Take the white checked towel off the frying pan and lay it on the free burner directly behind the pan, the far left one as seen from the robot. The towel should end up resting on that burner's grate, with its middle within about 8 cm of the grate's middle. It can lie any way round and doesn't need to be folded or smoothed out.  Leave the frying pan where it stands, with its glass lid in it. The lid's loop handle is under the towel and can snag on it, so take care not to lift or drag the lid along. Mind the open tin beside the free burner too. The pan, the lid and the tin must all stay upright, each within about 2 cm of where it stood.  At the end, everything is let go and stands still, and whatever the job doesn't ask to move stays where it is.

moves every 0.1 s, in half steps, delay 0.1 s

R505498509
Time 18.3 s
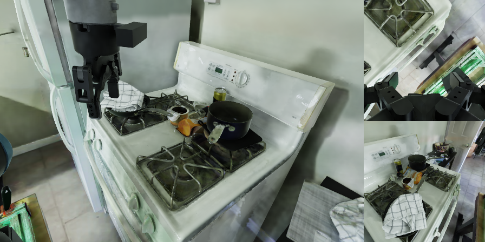C533 R461552334497600500492500400085

R514492534
R529486573500498500500
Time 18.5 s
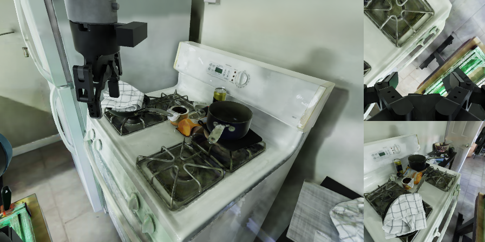C533 R462552335497600500492500400085

R537484616499496498500
R538490662
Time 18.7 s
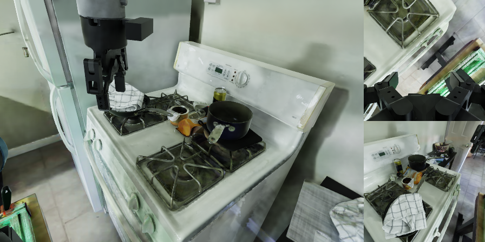C533 R465550342497600500493500400085

R525502703498496499500
R502516741498496499500
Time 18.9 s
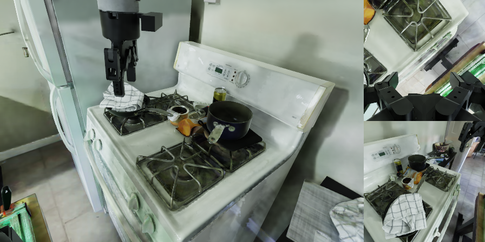C533 R468549358498600500494500400085

R469536769499494498500
R431554784
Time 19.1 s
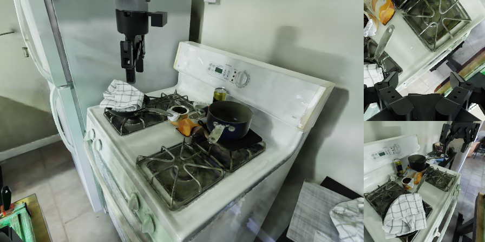C533 R468551380499600499496499400085

R391574781500494500500
R358584761
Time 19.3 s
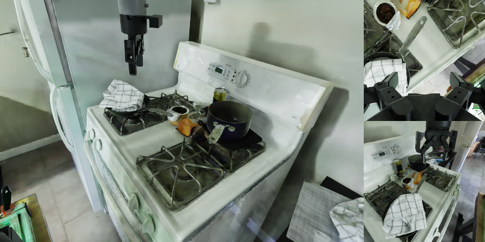C533 R461555406499600500497500400085

R340592727499496498500
R342586682499498498500
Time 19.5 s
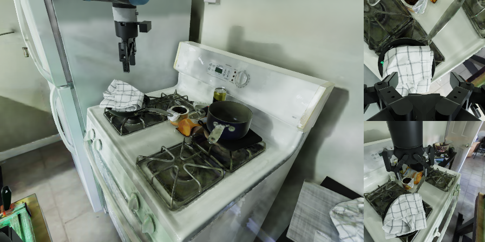C533 R448563430499600500499500400085

R365574632
R410550578500498500500
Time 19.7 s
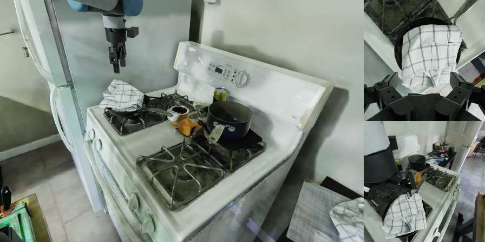C533 R434570446500600500500500400085

R459526532
R490508507
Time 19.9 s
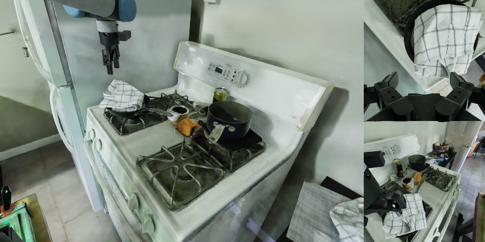C533 R426574452500600500500500400085

hold
R498504501
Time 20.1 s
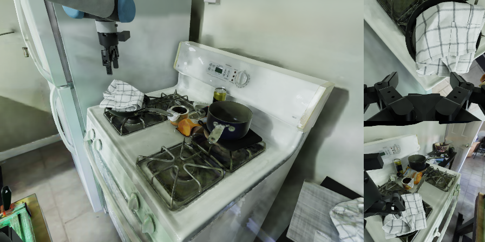C533 R426575453500600500500500400085

R498506499
R498506499
R499504498
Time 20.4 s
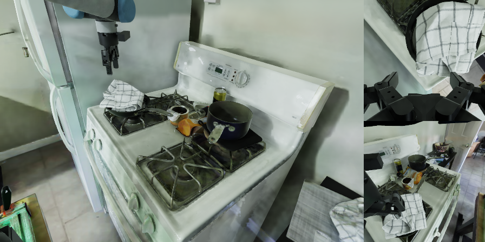C533 R426575453500600500500500400085

hold
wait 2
R496514499500500500483
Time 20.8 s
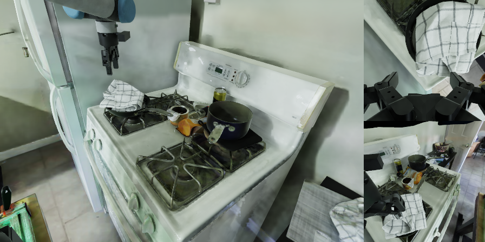C533 R426575453500600500500500400085

R494524500500500500483
R492530502500500500485
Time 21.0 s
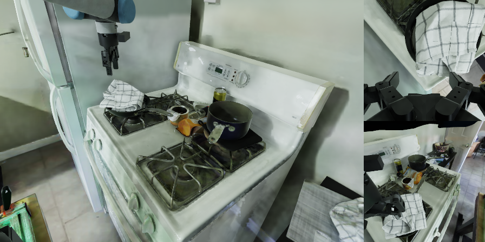C533 R425576453500600500500500400075

R494526502
R496524501
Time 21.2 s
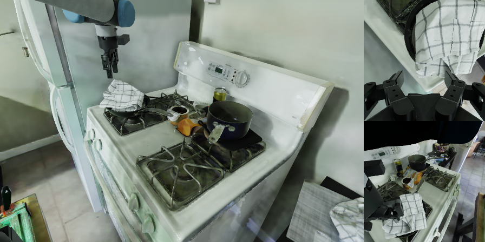C533 R425579453500600500500500400068

R496524499
R496522501500502500500
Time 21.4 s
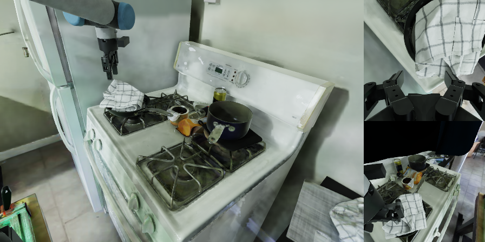C533 R425581453500600500500500400068

R498514501
R500512500
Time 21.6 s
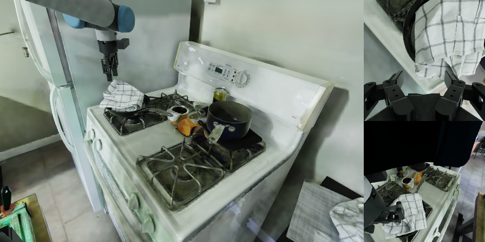C533 R424582453500600500500500400068

R499514498
R498518499
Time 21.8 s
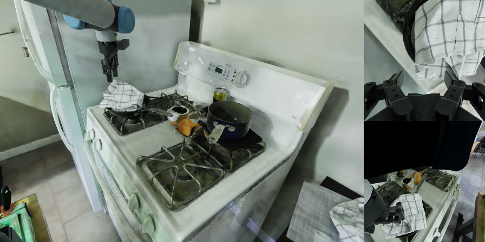C533 R424583453500600500499500400068

R500516500
R500514500
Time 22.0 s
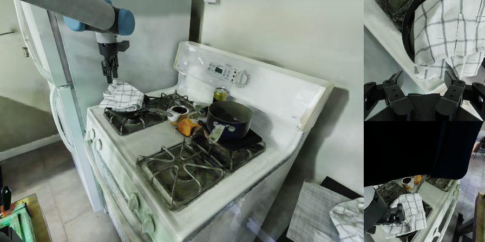C533 R424585453500600500499500400068

R500512500
R500512500
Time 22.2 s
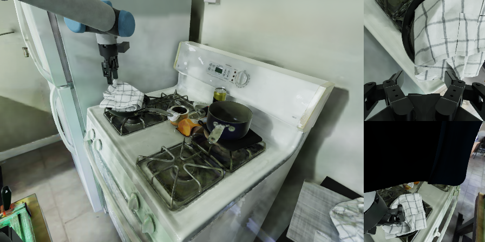C533 R424586453500600500499500400068

R500508500
R500508500
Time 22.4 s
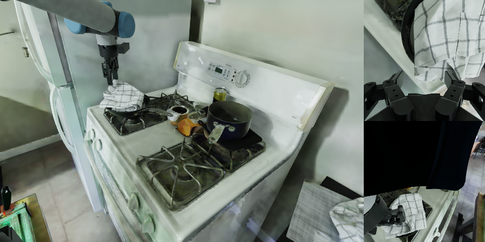C533 R424586453500600500499500400068

R499508498
R500508500
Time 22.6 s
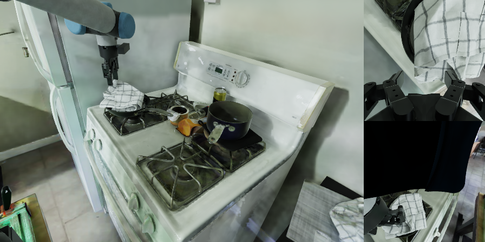C533 R424587453500600500499500400068

R500508500
R500506500
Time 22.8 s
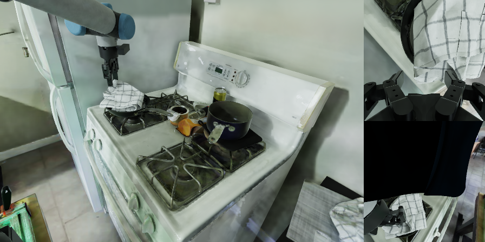C533 R424588453500600500499500400068

R500506500
R500506500
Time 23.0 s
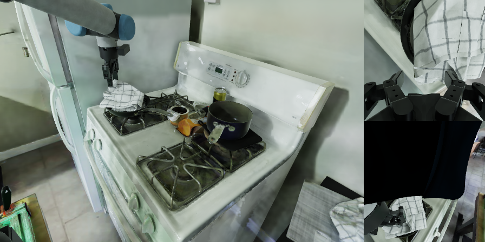C533 R424588453500600500499500400068

R500506500
R500506500
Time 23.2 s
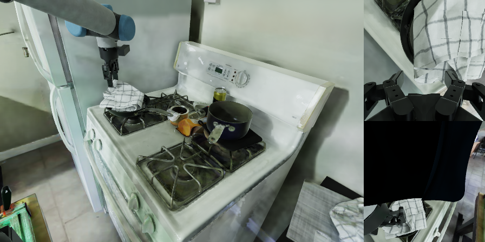C533 R424589453500600500499500400068

R500508500
R500508500
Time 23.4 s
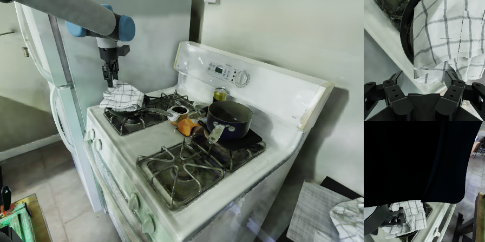C533 R424589453500600500499500400068

R499508498
R499508498
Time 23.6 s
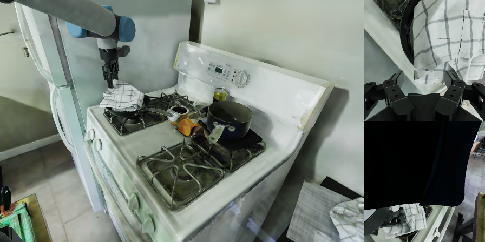C533 R424590453500600500499500400068

R500506500
hold
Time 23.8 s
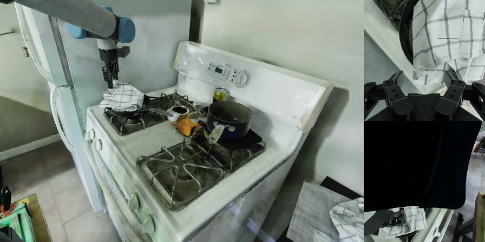C533 R424590453500600500499500400068

hold
hold
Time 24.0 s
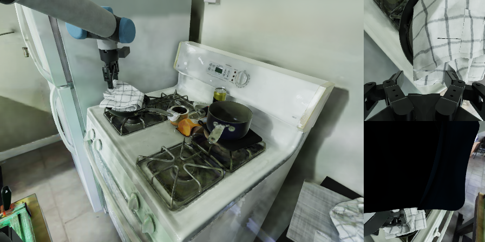C533 R424590453500600500499500400068

hold
R500500500500500500460
R500500500500500500460
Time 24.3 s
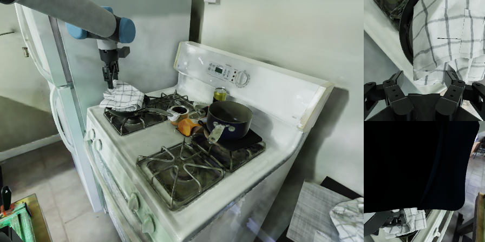C533 R424590453500600500499500400066

R500500500500500500460
R500500500500500500460
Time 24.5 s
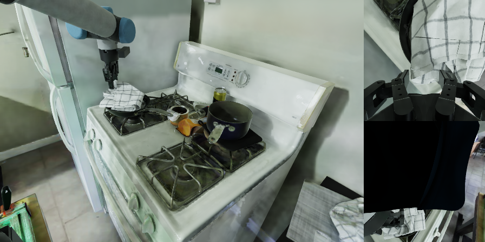C533 R424590453500600500499500400042

R500500500500500500465
R500500500500500500469
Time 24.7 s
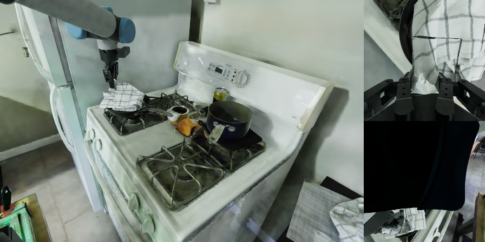C533 R424590453500600500499500400030

R500500500500500500470
R500500500500500500470
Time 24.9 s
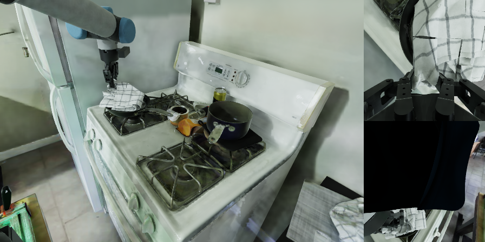C533 R424590453500600500499500400029

R500500500500500500470
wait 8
R501488498
R505478496
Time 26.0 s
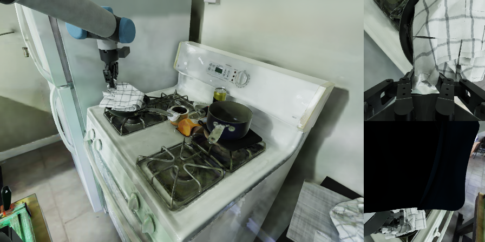C533 R424590453500600500499500400029

R507470496
R510466497
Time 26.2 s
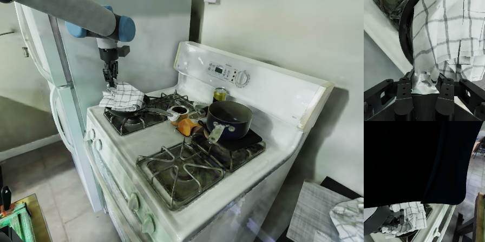C533 R424589453500600500499500400029

R512462497
R513462496
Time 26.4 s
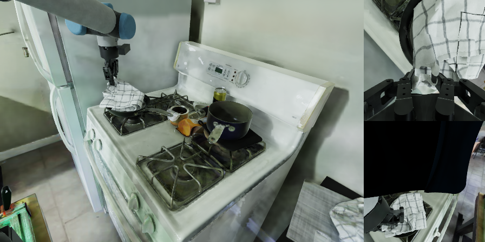C533 R425587452500600499499499400029

R517464495
R519464493
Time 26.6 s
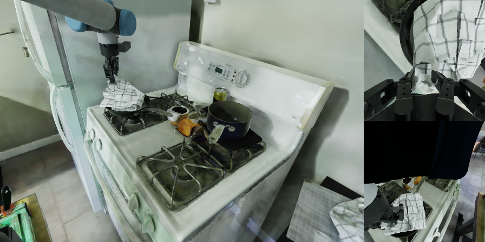C533 R426584452500600499499499400029

R519464493
R521466492
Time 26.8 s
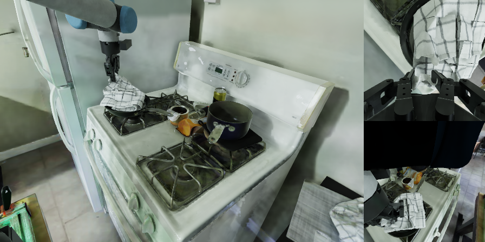C533 R427582451500600499499499400029

R525468493
R525470493
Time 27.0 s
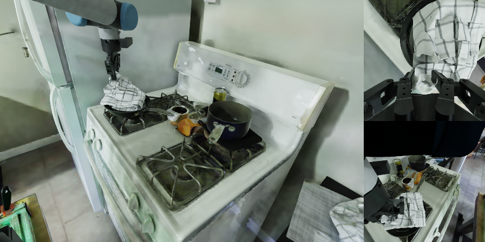C533 R429580451500600499499499400029

R525468493
R524468491
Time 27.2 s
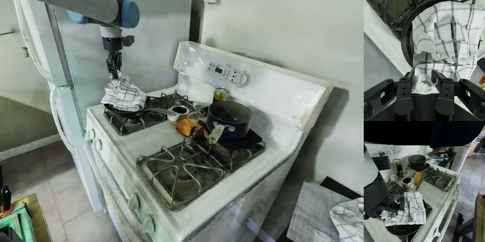C533 R431578450500600499499499400029

R526468490
R524468491
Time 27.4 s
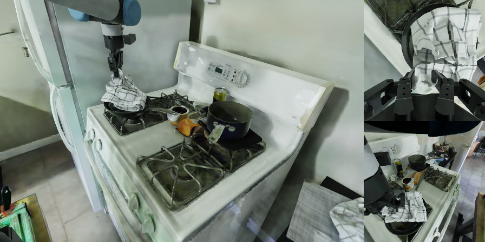C533 R433576449500600499499499400029

R527468492
R525468493
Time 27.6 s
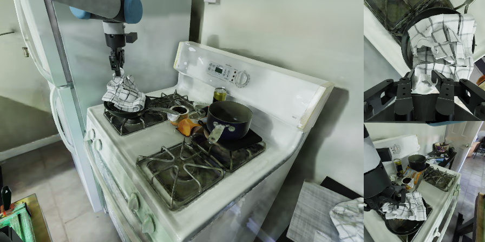C533 R434574448500600499499499400029

R525468493
R523464491
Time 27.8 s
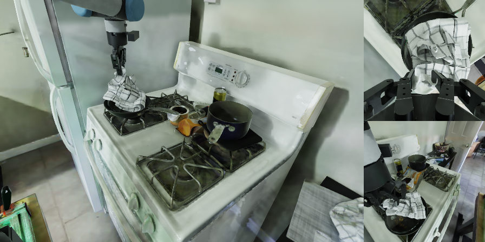C533 R436573447500600499499499400029

R523464493
R521462494
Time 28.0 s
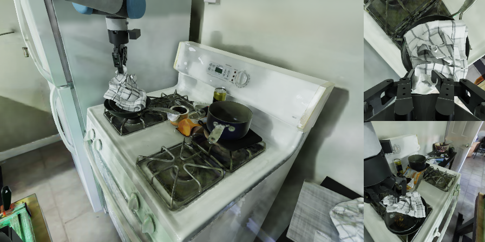C533 R438571447500600499499499400029

R521462494
R519462495
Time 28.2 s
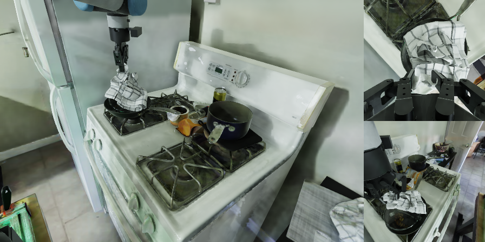C533 R440568446500600499499499400029

R517460495
R515458496
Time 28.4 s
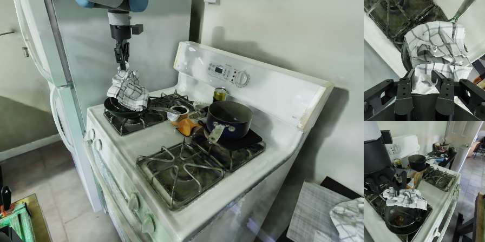C533 R441566446500600499499499400029

R515458496
R513458496
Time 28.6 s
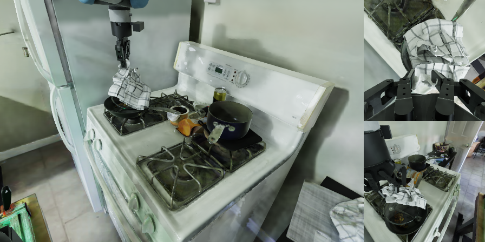C533 R442563445500600499499499400029

R512458497
R510458497
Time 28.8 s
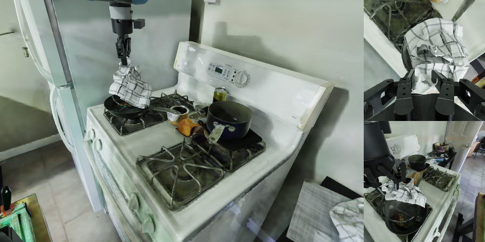C533 R443561445500600499499499400029

R508456500
R506456500
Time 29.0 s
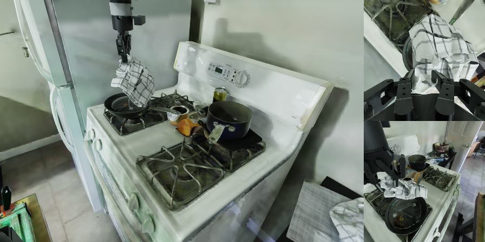C533 R444558445500600499499499400029

R506458500
R508460498
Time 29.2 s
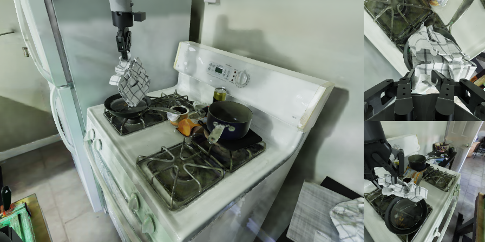C533 R444555445500600499499499400029

R508458498
R508458498
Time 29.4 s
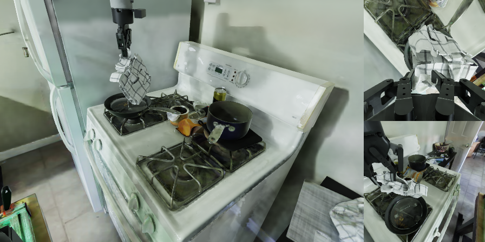C533 R444552445500600499499499400029

R504470499
R503482497
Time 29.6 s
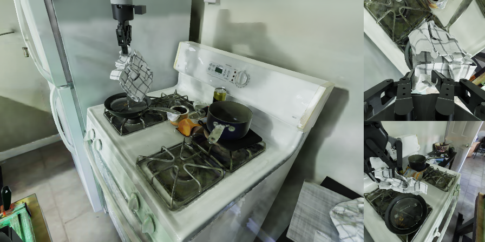C533 R445550445500600499499499400029

R501490498
R501490498
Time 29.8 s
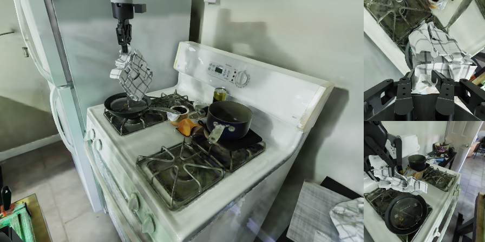C533 R445549445500600499499499400029

R502492499
R502492499
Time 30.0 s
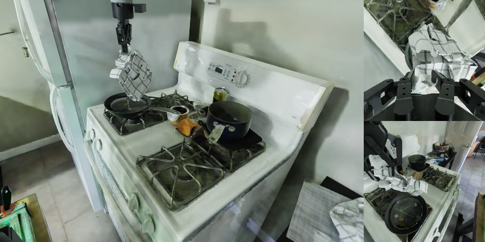C533 R445549445500600500499500400029

R502494499
R501496498
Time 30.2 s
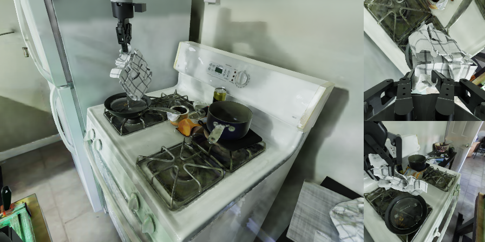C533 R445549445500600500499500400029

hold
hold
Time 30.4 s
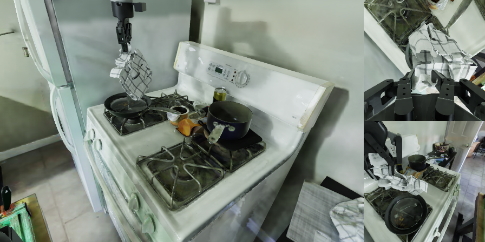C533 R445548445500600500499500400029

hold
hold
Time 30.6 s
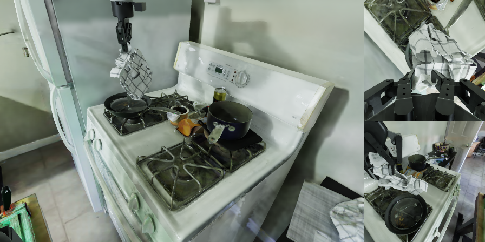C533 R445548445500600500499500400029

R516500514502504499490
R556504551509514495490
R613510597517526493490
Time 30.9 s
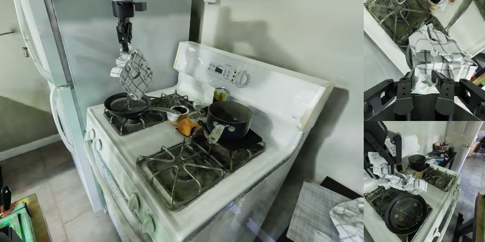C533 R447548446501600501498501400029

R665520632524536489490
R699530643530542487490
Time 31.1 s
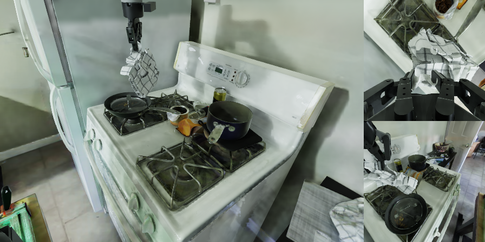C533 R458548456504600507489507401029

R709538634532544487490
R696542611530542489490
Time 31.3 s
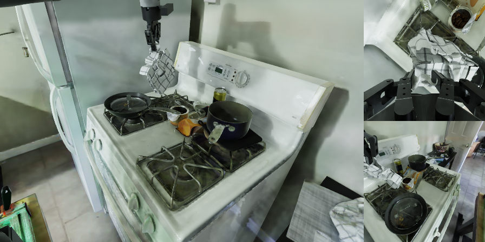C533 R476551468510598515477517404029

R663538582525534493490
R605530549515522496490
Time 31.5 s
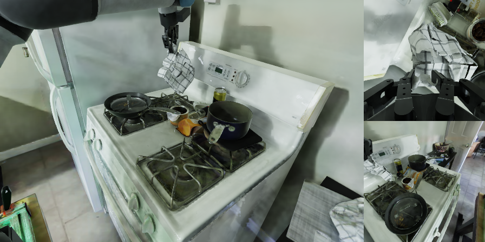C533 R494554478515596523465527410029

R548518522508510498490
R512512507
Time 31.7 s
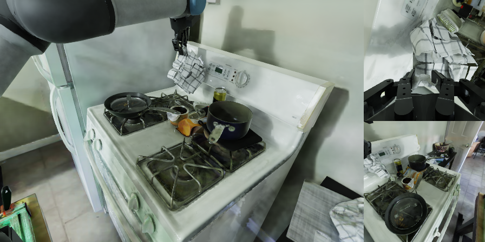C533 R503556482518595526460532414029

R501508502
R501506502
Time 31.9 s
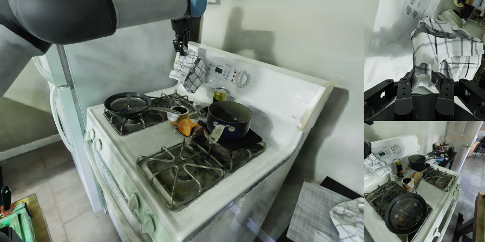C533 R504556482519594527460532414029

R501506502
R501504502
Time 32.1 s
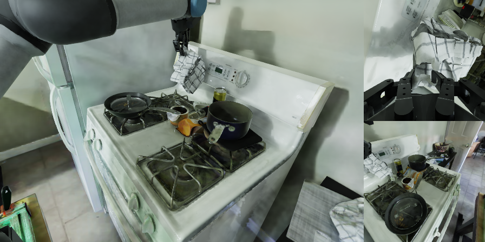C533 R504556482519594527460532414029

hold
hold
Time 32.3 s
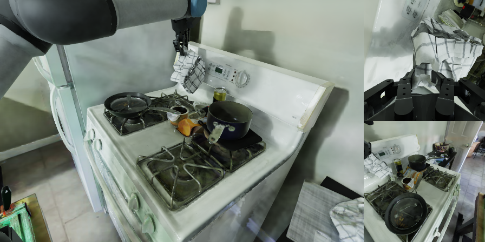C533 R504556482519594527460532414029

hold
hold
R474552524495500504490
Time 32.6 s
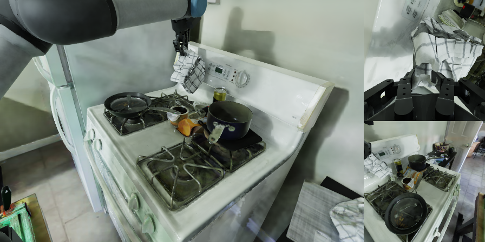C533 R504557482519594527460532414029

R413664568485500513490
R352764600476500517490
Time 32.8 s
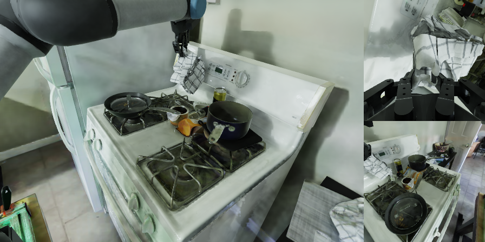C533 R501562485517595525459530414029

R385698570482500511490
R414634541487500506490
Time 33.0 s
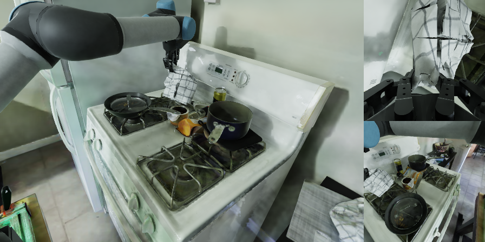C533 R488586494512598518458521412029

R466550514495500504490
R474538512
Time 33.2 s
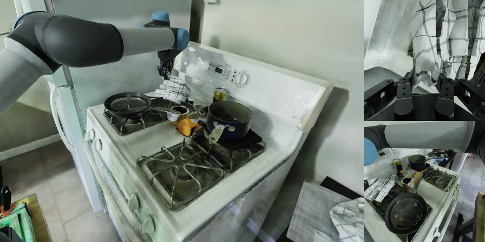C533 R482595497511598515457518411029

R496506499
R492510500
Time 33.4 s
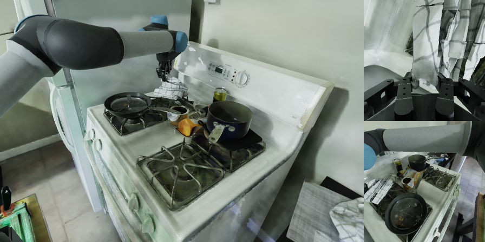C533 R481597497510598515457518411029

R496504499
R496502499
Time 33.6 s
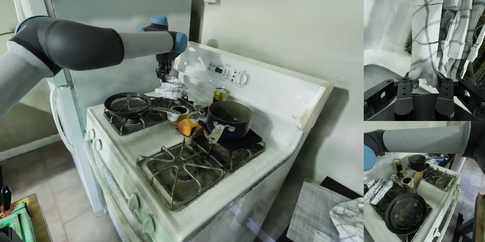C533 R481597498510598515457517411029

R496502499
R496502499
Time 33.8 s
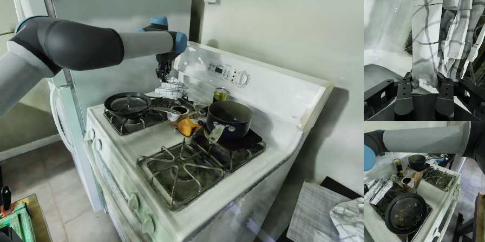C533 R481597498510598515457517411029

hold
hold
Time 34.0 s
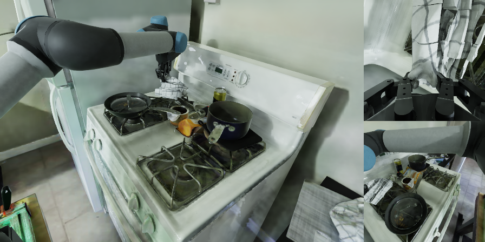C533 R480597497510598514457517411029

R498500501500500500535
R500498500500500500535
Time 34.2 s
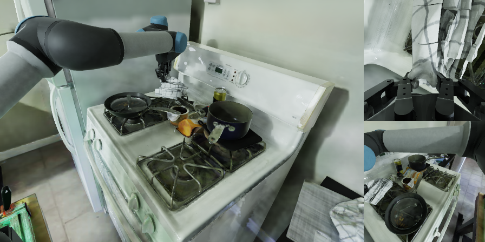C533 R480598497510599514457517411029

R500494500500500500535
R500490500500500500525
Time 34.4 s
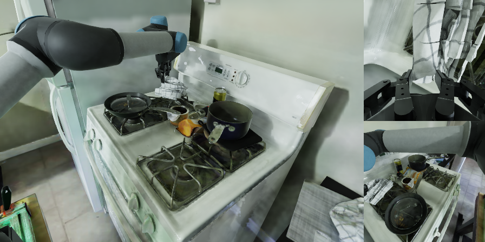C533 R480597497510599514457517411044

R500482500500500500513
R502474501
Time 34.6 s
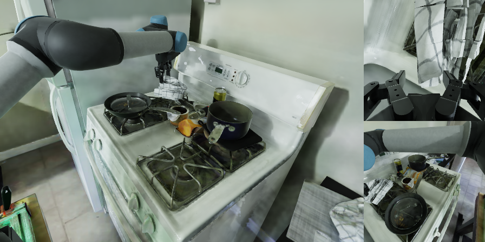C533 R480597497509599514457516411063

R502466501
R502462501
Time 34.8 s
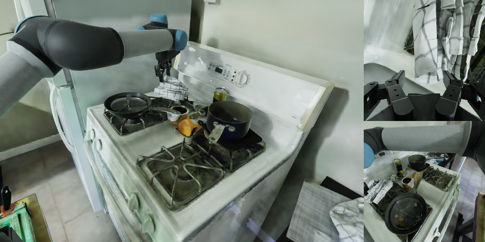C533 R480595497509599514457516411063

R502462501
R502456501
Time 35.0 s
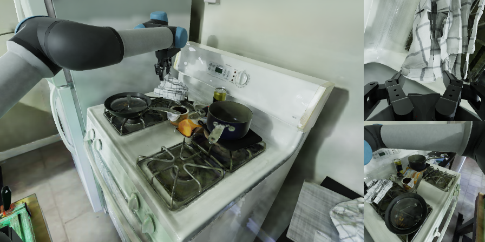C533 R480593497509599513457516411063

R502454501
R502456501
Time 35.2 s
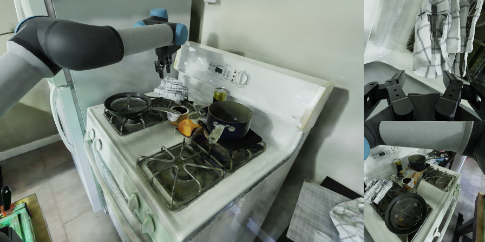C533 R480590497509599513457516411063

R502458501
R502458501
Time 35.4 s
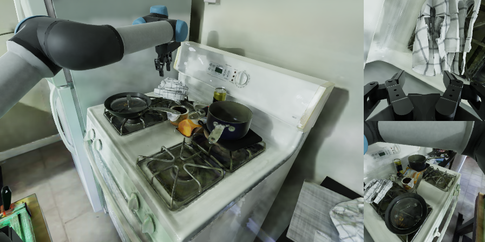C533 R480587497509599513457516411063

R502462501
R503456503
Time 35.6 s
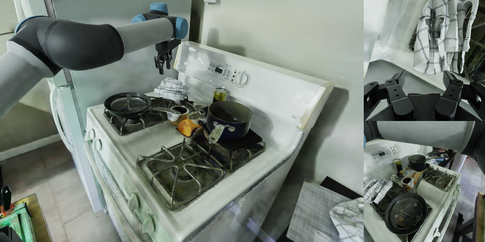C533 R480584497509599513457516411063

R502458501
R502460501
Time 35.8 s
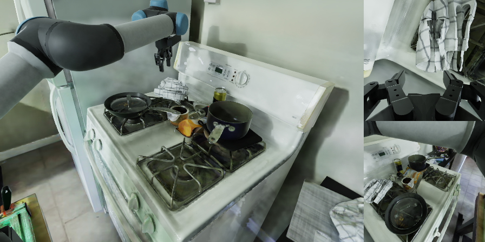C533 R480581497509599514457516411063

R502462501
R502464501
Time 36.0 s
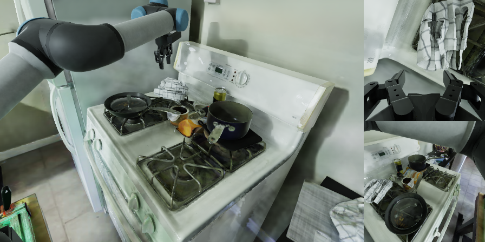C533 R480577497509599514457516411063

R502470501
R502482501
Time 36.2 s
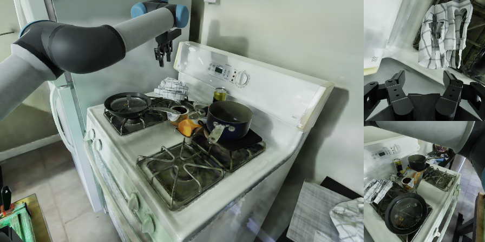C533 R480574497509599514457516411063

R502492501
hold
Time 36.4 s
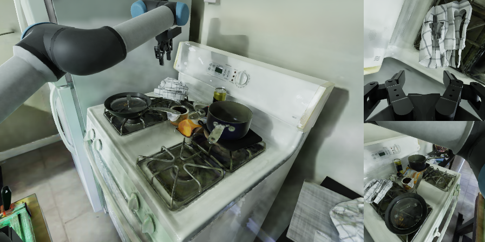C533 R480573497509599514457516411063

hold
R502494499
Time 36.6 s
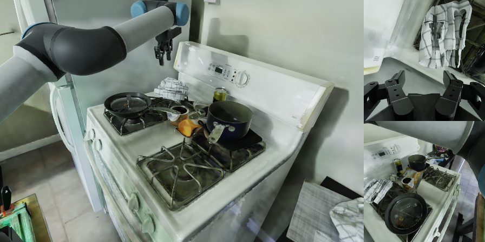C533 R480573497509599514457516411063

R502494499
R500496500
R502494501
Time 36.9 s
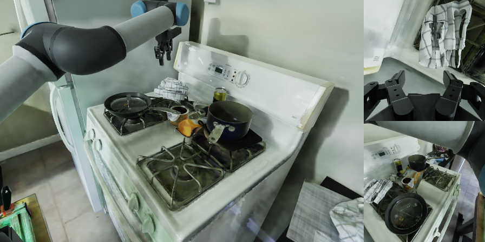C533 R480573497509599514457516411063

R502496499
R500496500
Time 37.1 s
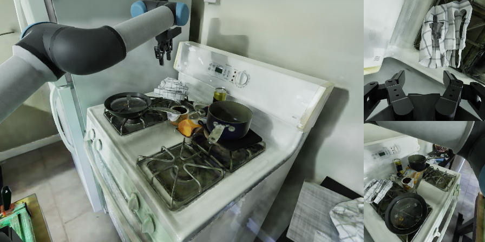C533 R480573498509599514457517411063

hold
hold
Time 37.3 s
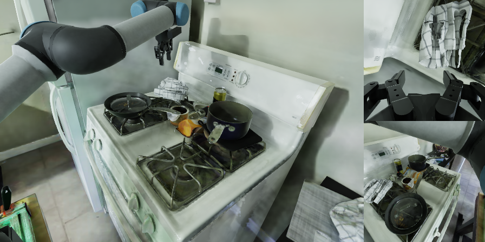C533 R480573497509599514457517411063

hold
hold
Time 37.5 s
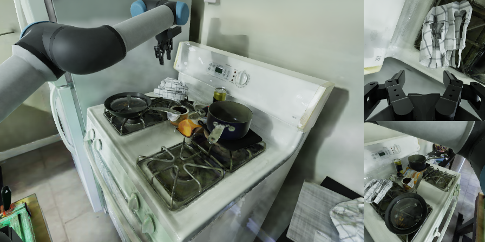C533 R480573497510599514457517411063

hold
hold
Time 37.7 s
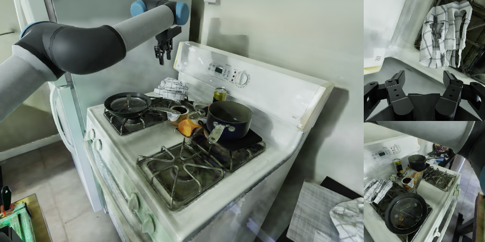C533 R480573497510599514457517411063

hold
hold
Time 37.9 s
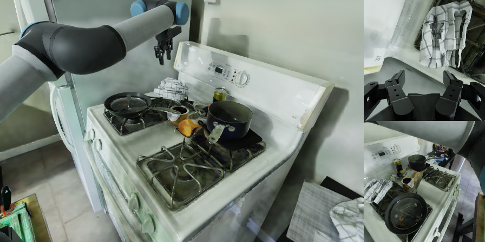C533 R480573497510599514457517411063

hold
hold
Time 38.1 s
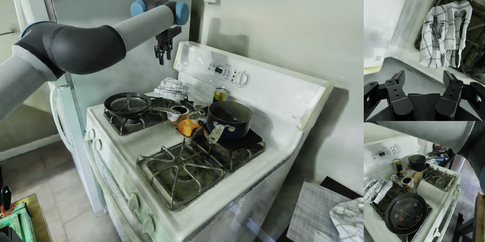C533 R480573497510599514457517411063

hold
hold
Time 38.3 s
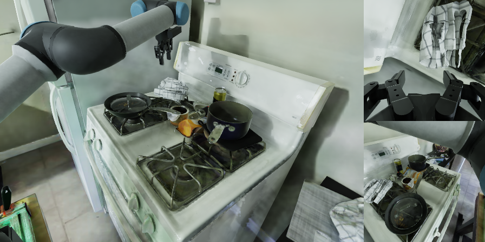C533 R480573497510599514457517411063

hold
hold
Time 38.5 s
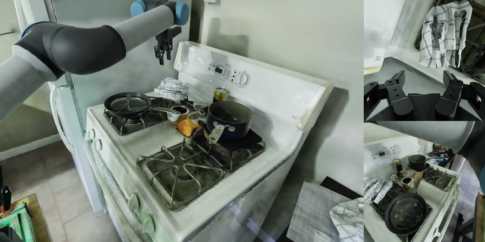C533 R480573497509599514457517411063

done
